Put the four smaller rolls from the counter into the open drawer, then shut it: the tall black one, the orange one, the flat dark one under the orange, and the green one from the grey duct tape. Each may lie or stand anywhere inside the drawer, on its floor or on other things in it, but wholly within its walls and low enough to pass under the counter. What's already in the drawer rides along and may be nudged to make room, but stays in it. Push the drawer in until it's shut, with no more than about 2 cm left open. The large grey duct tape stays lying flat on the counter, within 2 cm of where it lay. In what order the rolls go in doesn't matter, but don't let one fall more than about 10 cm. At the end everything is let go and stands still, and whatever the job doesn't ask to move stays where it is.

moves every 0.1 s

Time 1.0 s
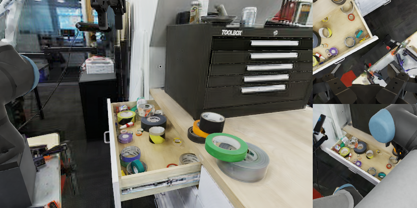C522 R469501383499600501476501403085

R509505497500500500465
R518510494500500500465
R539522486500499500465
R557532480
R573543474500497500477
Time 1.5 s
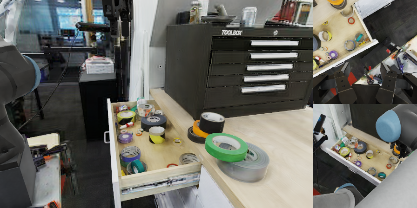C522 R477505380500600501476501403054

R584551470500497500491
R589557468499496500500
R592561466499496500500
R591564466499496500500
R591566466499496500500
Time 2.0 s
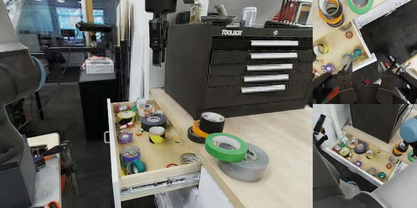C522 R504521372500600501480501402050

R589569467500495500500
R588572468500495500500
R585576469500496500500
R582579470500496500500
R574578473500497500500
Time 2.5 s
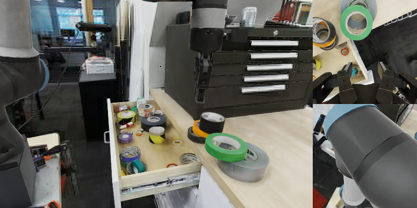C522 R530542362500600500485500401050

R566576475499497500500
R551564481
R538553485
R524536490
R514523494
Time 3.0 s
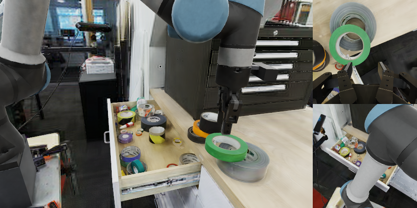C522 R545560357501600500487500401050

R507513496
R503507498
R501505498
R500503499
hold
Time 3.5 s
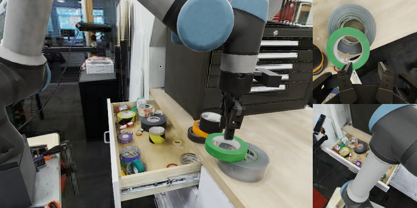C522 R546562357500600500487500401050

hold
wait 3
R507509498
R514519496
R517537495
R516551495
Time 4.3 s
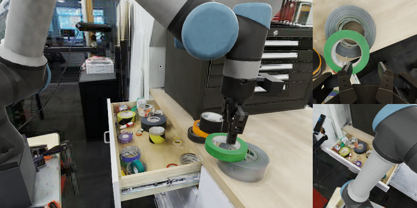C522 R549566356500600500487500401050

R512551497
R507546498
R504533499
R502522499
R500513500501499501460
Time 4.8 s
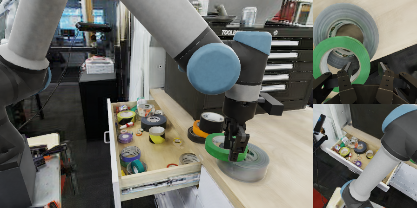C522 R551578355500600500487500401050

R500507500501499501460
R499504500501500501460
R500503500
R500501500500500500462
R500499501500500500475
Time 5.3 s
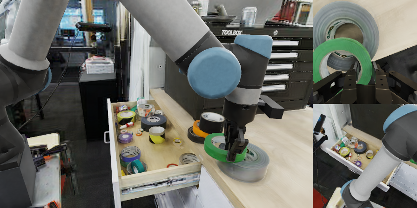C522 R551580355500600500487500401024

R500487501500500500476
R500474501500500500476
R495458499
R492444498
R484449496
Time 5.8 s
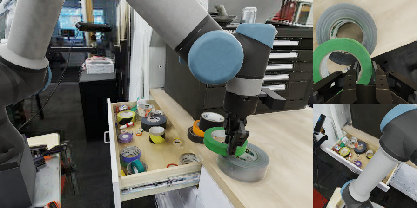C522 R550572355499600500487500401024

R478458494
R481471495
R486482496
R491488498
R496492499
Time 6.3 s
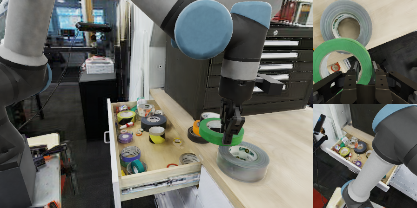C522 R545565353499600500487500401024

R498495500
R500497500
hold
hold
R501501501
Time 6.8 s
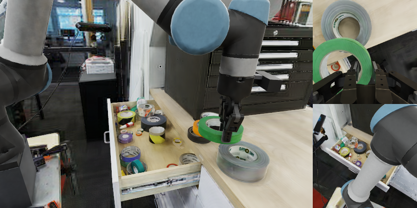C522 R545563353500600500487500401024

R501501501
R501501501
R501501501
R501502501
R501502501
R500502501
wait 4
R494500508
R487500517
R473500537500502500490
R461499554
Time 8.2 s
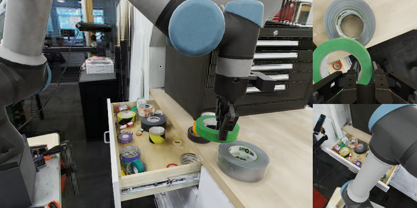C522 R542564357499600500487500401024

R449498570500504500490
R441497580500505500490
R436499586500507499490
R434501589500507499490
R434513588500507499490
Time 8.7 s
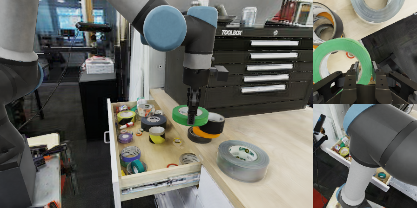C522 R525565381499600500482500402024

R435524587500507499490
R441544578500506500490
R447561570500506500490
R457579556500504500490
R465592545
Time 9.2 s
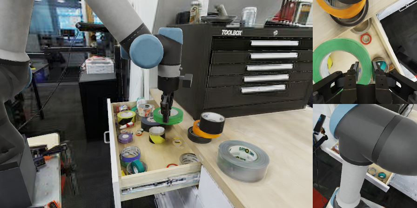C522 R509579404500600500476500403024

R474602532
R481608522
R487609513
R491608507
R493594503
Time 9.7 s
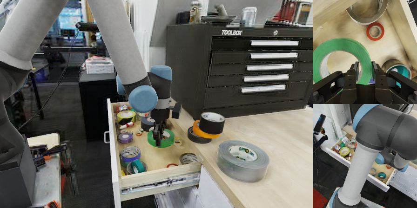C522 R504610411500600500475500403024

R496581501
R497562500
R498547500
R499530500
R500519500
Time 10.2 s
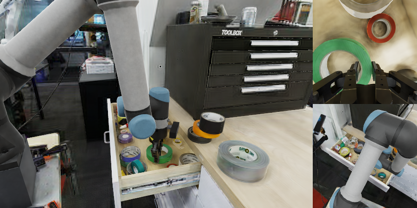C522 R503629411500600500475500403024

R500510500500500500516
R500506500500500500516
R500503500500500500516
R500501500500500500516
R500500500500500500514
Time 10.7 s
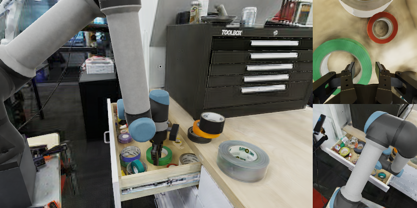C522 R503631411500600500475500403040

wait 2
R500489500
R500479500
R501454500500500500494
R502432499500500500494
R506412497500499500494
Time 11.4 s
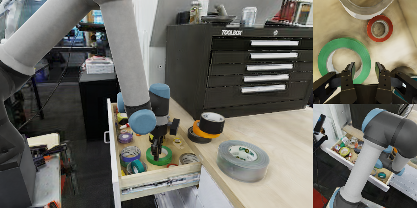C522 R503622411499600500475500403037

R509399495500497500490
R515392491500492500500
R520389488500487499500
R529390483500482499500
R538392478500479499500
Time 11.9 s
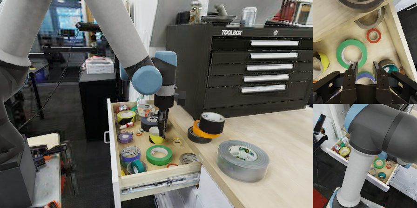C522 R508591409499600500484500401030

R551400471500476499500
R561407466500474500500
R573421459500474500500
R581433454500474500500
R582449454500477499500
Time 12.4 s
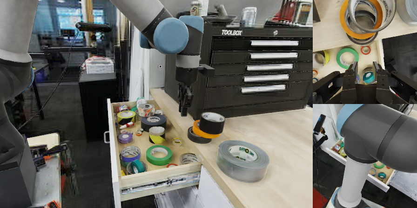C522 R527566399499600500511500401030

R581463454500480499500
R567477461500486499500
R554487468500490500500
R536493478500494500500
R522497485500497500500
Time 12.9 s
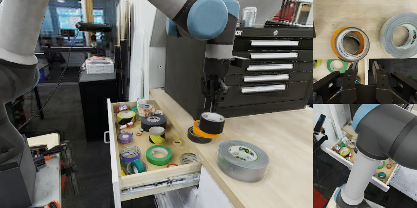C522 R546559389500600500525500403030

R512498491
R506499494
R503500496
R501500497
R500500498
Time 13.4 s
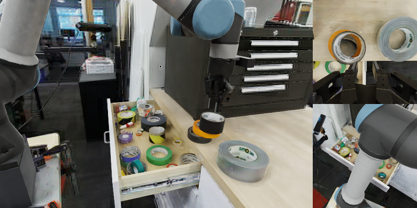C522 R548559388500600500526500403030

hold
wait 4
R506505502
R512510504
R518525506
R523537508
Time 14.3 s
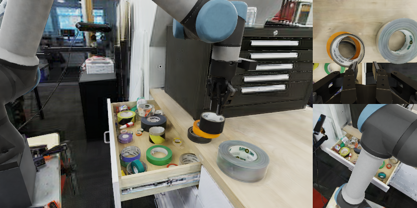C522 R550561388500600500526500403030

R519543508
R513546507
R508540505
R504533504
R501523503
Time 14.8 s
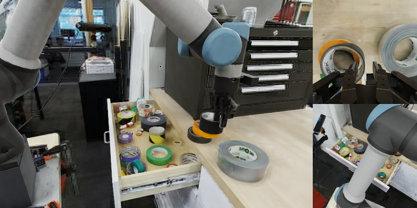C522 R554573389500600500526500403030

R500515503
R499509502500499500470
R499506502500499500470
R499504502500499500470
R499503502
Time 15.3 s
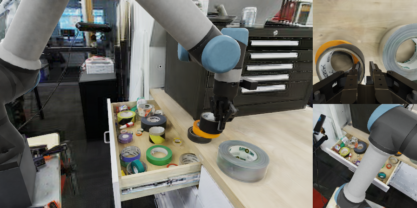C522 R554576389500600500526500403013

R499501502500500501482
R499499502500500501493
R496488501500500501493
R493478500500500501493
R484476497
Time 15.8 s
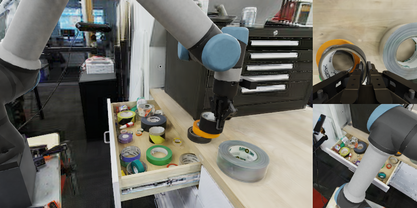C522 R553574389499600500526500403008

R476476495
R478481495
R484487496
R491491497
R496493498
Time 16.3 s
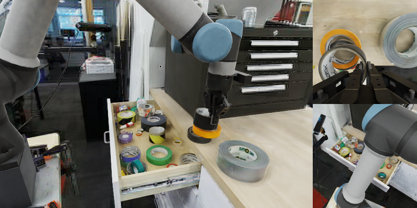C522 R548570388499600500526500404008

R499494498
R500494498
R501495498
R501496499
R501498499
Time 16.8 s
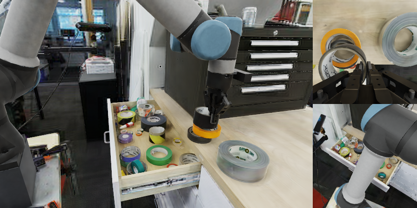C522 R548569388499600500526500404008

hold
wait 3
R491501507500504500493
R481501513500508500493
R460502527500521500493
R442503540500532500493
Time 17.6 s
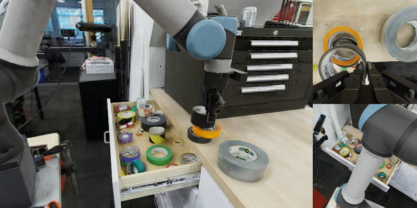C522 R544569390499600500519500402007

R428505550499546500493
R419507556499556500493
R417510557499562500493
R416512557499566499493
R415517557500568499493
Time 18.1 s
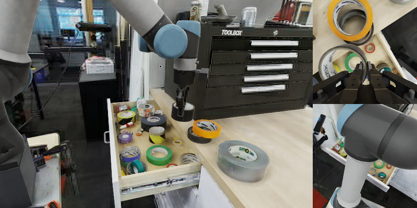C522 R521571406499600500463499407007

R415521557500569499493
R413530558500566499493
R411537559500563500493
R413548558500548500493
R415558556500534500493
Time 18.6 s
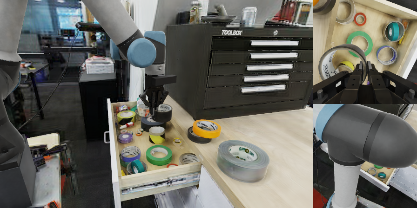C522 R495580423500600500414500449007

R423573550500521500493
R430584544500511501493
R444594534500506501493
R456600526
R470593516
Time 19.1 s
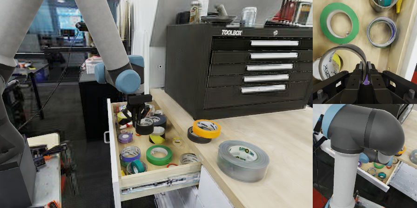C522 R477605436500600500408500461007

R480584510
R487566505
R492551502
R495534501
R496522501
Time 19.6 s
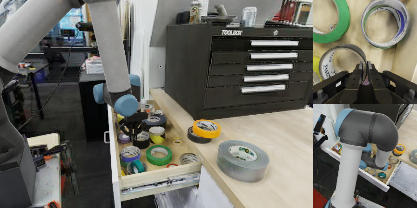C522 R474623438500600500408500462007

R497514501499499500516
R497509501499499500516
R498506500499499500516
R498504500499500500516
R498503500500500500510
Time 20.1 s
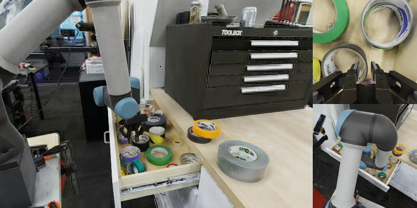C522 R474625438500600500408500461023

R498503500
R498502500
hold
hold
hold
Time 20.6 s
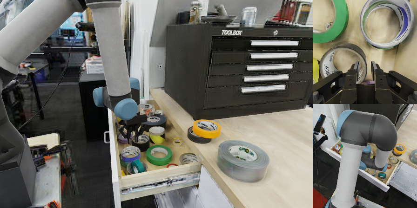C522 R473626438500600500408500461023

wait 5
R501489500
R501478500
R504453499500500500520
R506431498500500500520
R513413493500499500520
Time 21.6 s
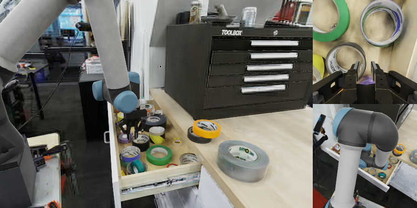C522 R473617438499600500408499461029

R520401489500498500520
R532398481500490500508
R543399474500483500500
R556408465500473499500
R567417458500466499500
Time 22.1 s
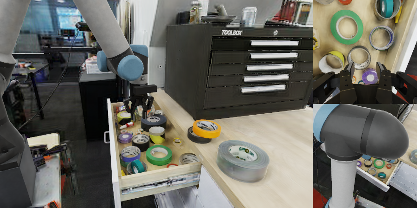C522 R483589432499600500413499450043

R578430452500460499500
R586441447500456499500
R592454443500454499500
R595464440500452500500
R598474438500453500500
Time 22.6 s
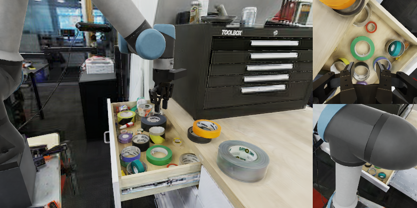C522 R508572417499600500444499417043

R599482437500455500500
R593489440500461500500
R587494444500467500500
R571497454500475500500
R556499463500482500500
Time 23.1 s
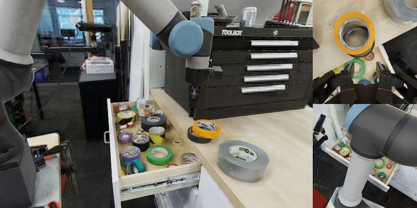C522 R535569401499600500480500402043

R537500475500489500500
R523500484500494500500
R513500491
R507500495
R504501497
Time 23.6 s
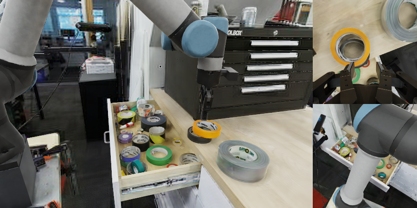C522 R542569396499600500487500401043

R503501498
R502501498
hold
hold
hold
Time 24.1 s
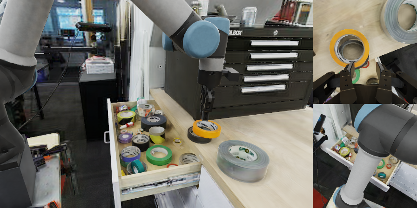C522 R542569396499600500487500401043

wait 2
R507509498
R515519495
R517536494
R517551494
R512551495
R508546497
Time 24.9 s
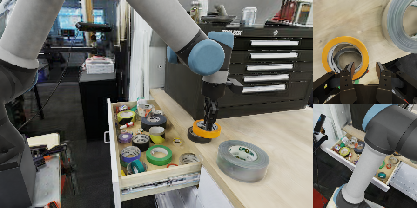C522 R546580394499600500487500401043

R504532498
R502520499
R501512500500500499460
R500507500500500500460
R499504500500500500460
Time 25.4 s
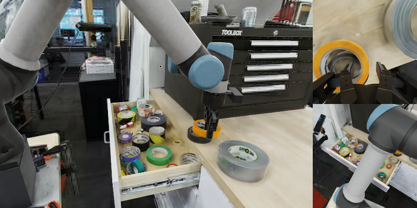C522 R548586394500600500487500401037

R499502500
R499500500500500500469
R499498500500500500483
R497487499500500500484
R494477498500500500484
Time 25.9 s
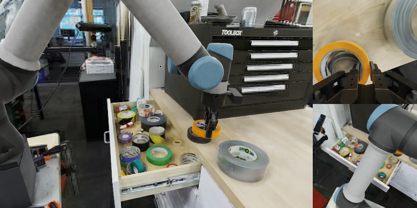C522 R547586394500600500487500401017

R484475496
R476475494
R479481494
R484486496
R491490497
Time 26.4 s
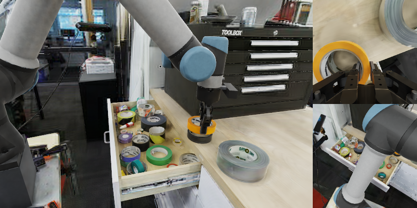C522 R542581392499600500487500401016

R496492499
R499493499
R500493500
R501494500
R501495500
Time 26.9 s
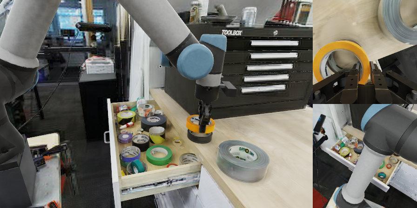C522 R541580392500600500487500401016

R501497500
hold
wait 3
R492501505
R483501509
R463501519
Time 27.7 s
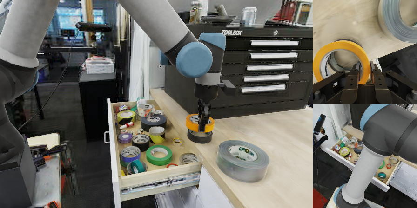C522 R539579393500600500487500401016

R445501529
R428507537
R417513543
R417531543
R420547541
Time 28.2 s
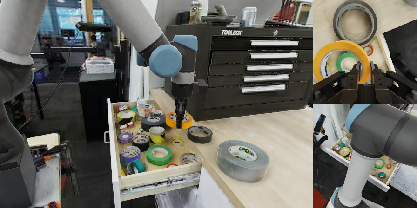C522 R519583403500600500487500401016

R435567533
R448583526
R463592518
R475596511
R484586507
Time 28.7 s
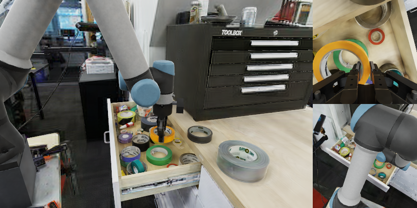C522 R506606410501600500487500401016

R489575504
R492558502
R495545501
R496530501
R497520501
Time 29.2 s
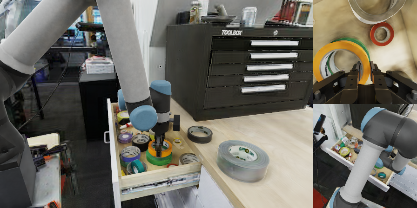C522 R504622411500600500487500401016

R497513501500500501516
R497509501500500501516
R497506501500500501516
R497505501500500500516
R497504501500500500513
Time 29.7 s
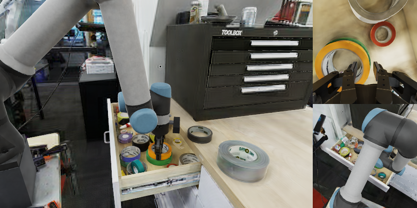C522 R504624411500600500487500401032

R497503501
R497503501
R497502501
R498502500
hold
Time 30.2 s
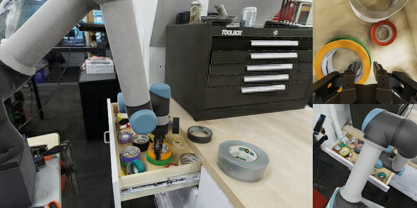C522 R504624411500600500487500401032

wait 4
R500489500
R500479500
R502455500500500500506
R504434499500500500506
R510414496500500500506
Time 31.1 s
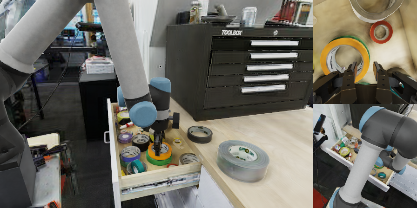C522 R504616411499600500487500401034

R515402493500500500506
R525398486
R535397480
R550407471
R563416463
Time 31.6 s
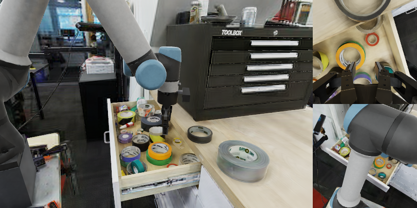C522 R512588407499600500487499401038

R569436459
R572452458
R562468463
R551479470
R535488479
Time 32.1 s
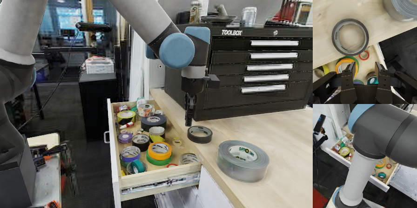C522 R530575396499600500487500401038

R522493486
R512496492
R507498495
R503499497
hold
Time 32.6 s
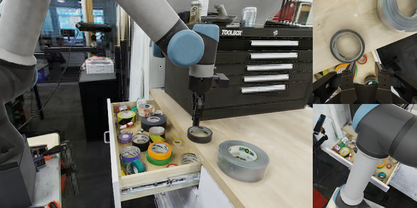C522 R535574393499600500487500401038

hold
hold
R498501501
R498501501
R499500501
R499500501
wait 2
R506505502
R512511502
R520527502
R526540503
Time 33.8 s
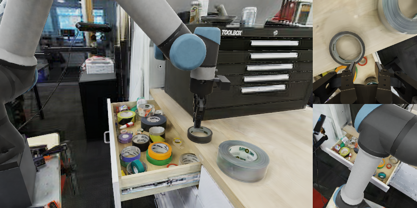C522 R537576394499600500487500401038

R522547502
R517549501
R510543501
R506536500
R503524500
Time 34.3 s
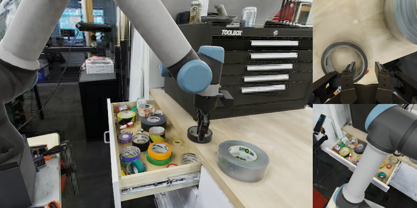C522 R541589394499600500487500401038

R502515500
R502509500500499500462
R501505500500499500462
R501503500500499500462
R501502500
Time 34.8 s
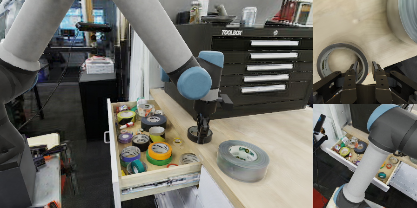C522 R541592394499600500488500401019

R501500500500500500474
R501498500500500500488
R498488499500500500489
R495477498500500500489
R485475496
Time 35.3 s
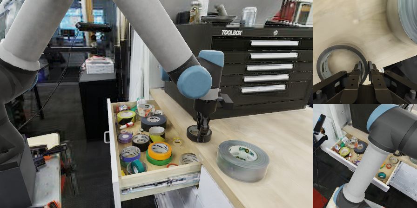C522 R541591394499600500488500401011

R476475493
R478481493
R483487494
R490491496
R495494497
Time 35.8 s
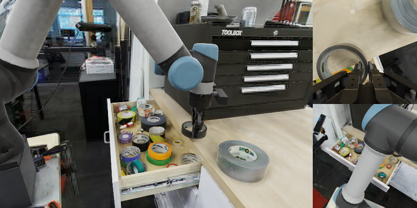C522 R535587393499600500488500401011

R498495498
R500497499
R502498499
R502500500
R502501500
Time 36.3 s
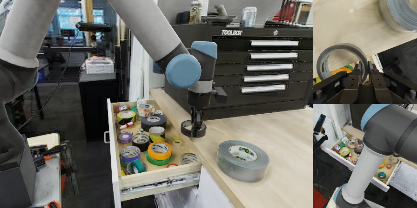C522 R535585392500600500488500401011

R502501501
R502501501
R501502501
R500502501
R499503500
R499502500
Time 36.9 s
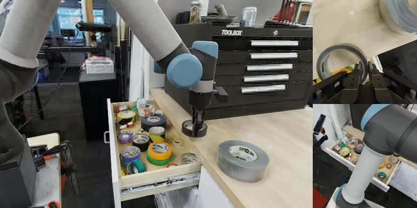C522 R536585392500600500488500401011

R499502500
hold
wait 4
R491500506
R483500511
R464500522
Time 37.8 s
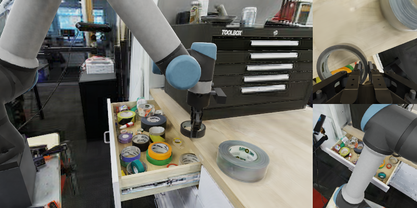C522 R533586393499600500488500401011

R448498533
R433504542
R423510548
R426528546
R433544541
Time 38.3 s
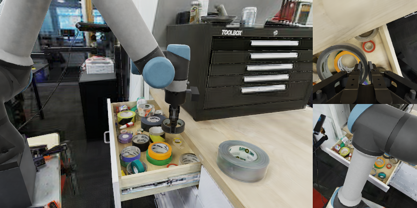C522 R514590405499600500488499401011

R451561530
R466574520
R480572512
R488566506
R493552503
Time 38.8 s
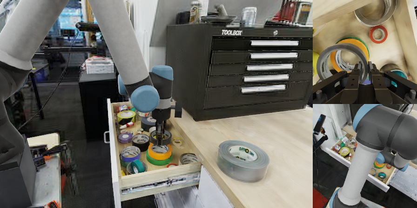C522 R505609411500600500488500401011

R496540502
R498527501
R499517501
R500510501500500499516
R500505501500500499516
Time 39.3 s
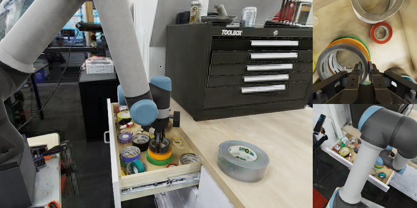C522 R504618411500600500488500401011

R500503501500500499516
R500501501500500500516
R500501501500500500511
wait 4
R500489500
R500479500
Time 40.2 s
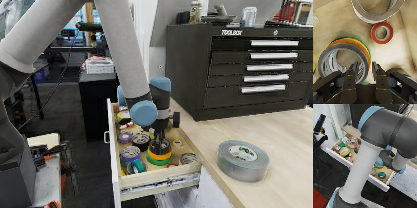C522 R504618411500600499488499401027

R495458501501500500473
R489441502501500500473
R468437505501498499473
R448439508500495498490
R426454511500491496484
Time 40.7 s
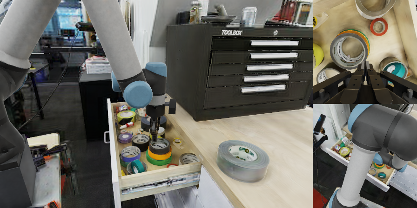C522 R497603412500600500489500401001

R410468513500486495500
R400480514501482493500
R394488515501479492500
R392493515501478491499
R391496515501478491499
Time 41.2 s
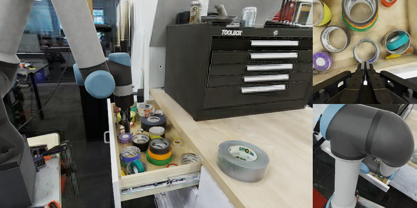C522 R468597417506600501507500400001

R401508514501480492499
R411519513501482493499
R435536510501487495499
R455551507501491497499
R474551504500494498499
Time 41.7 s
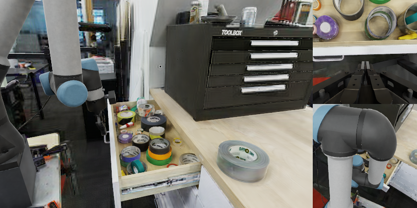C522 R444605421513599503524500403001

R487547502500497499499
R494533501
R498520500
R499511500
R500505500
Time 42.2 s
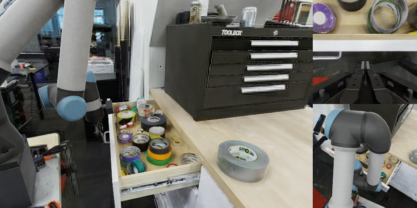C522 R441615421513599504526500403001

hold
hold
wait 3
R506499501
R512500503
R516499504
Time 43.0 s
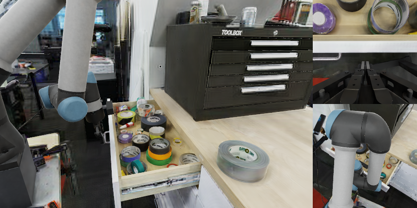C522 R442615421513599503526500403001

R518499505
R519499505
R520498505501500498499
R525499507501500497499
R530499508502500495499
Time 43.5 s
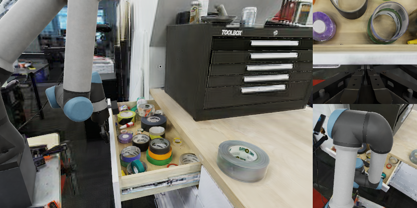C522 R448615423514599504526500403001

R542499511502500493499
R552499514503500490499
R564500517503500488499
R574500519504500486499
R581500521504500485499
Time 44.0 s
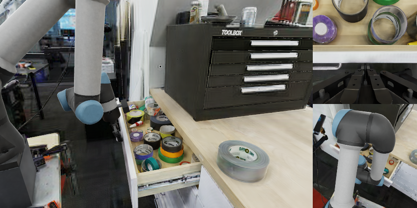C522 R463616427523597506526500403001

R585500522504500484499
R587500522504500484499
R588501522505500484499
R587501522505500484499
R586501521504500484499
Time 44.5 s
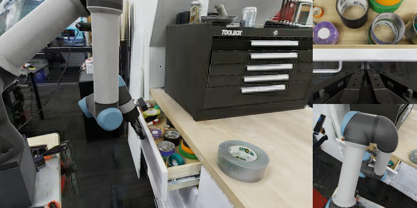C522 R488616434539591511526500404001

R580501520504500486499
R574501518503500487499
R564500515503500490499
R555500513502500493499
R544500510501500496499
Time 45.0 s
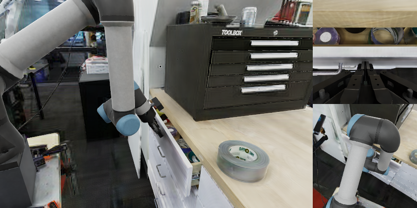C522 R509616440550586514526500404001

R535500507
R527500505
R520500503
R513500501
R509500500
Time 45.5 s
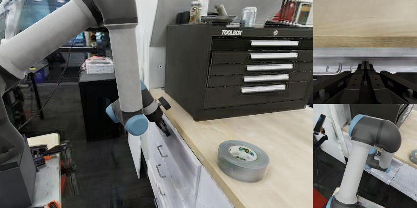C522 R516616442551585514527500404001

R505500499
R504500499
R503500499
R503500499
R502500499
R502500498
R494500496500500500540
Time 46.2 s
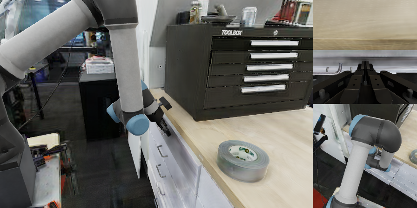C522 R517616442551585514527500404001

R485499494500500500540
R468492489500500500540
R453485486500500500540
R448474485500500500540
R447466486500500499540
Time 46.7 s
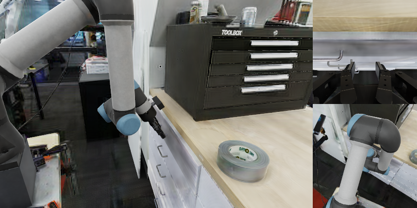C522 R507614439551585514527500404041

R456466489500500499540
R466468491500500499540
R478477494500500499536
R487484497501500500522
R494490499501500500508
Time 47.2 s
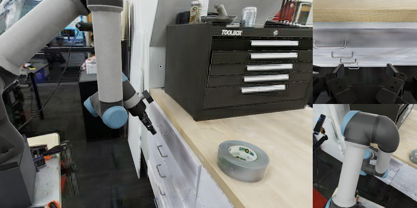C522 R497607436551585514527500404082

R498493500
R499495500
R500496500
R500497500
R501498500
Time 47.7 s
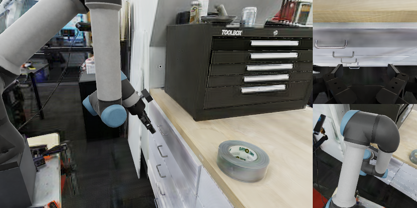C522 R497605436551585514527500404085

hold
hold
hold
hold
hold
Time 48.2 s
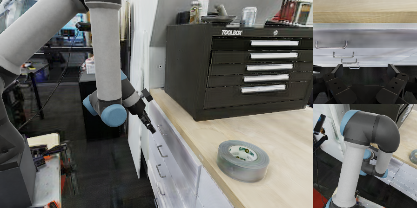C522 R497605436551585514527501404085

hold
hold
hold
hold
hold
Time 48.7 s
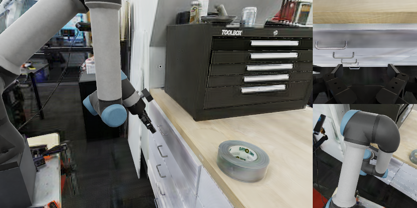C522 R497605436551585515527501404085

hold
hold
hold
hold
hold
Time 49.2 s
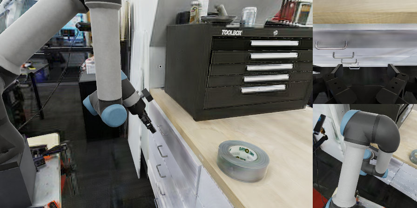C522 R497605436551585515527501404085

done
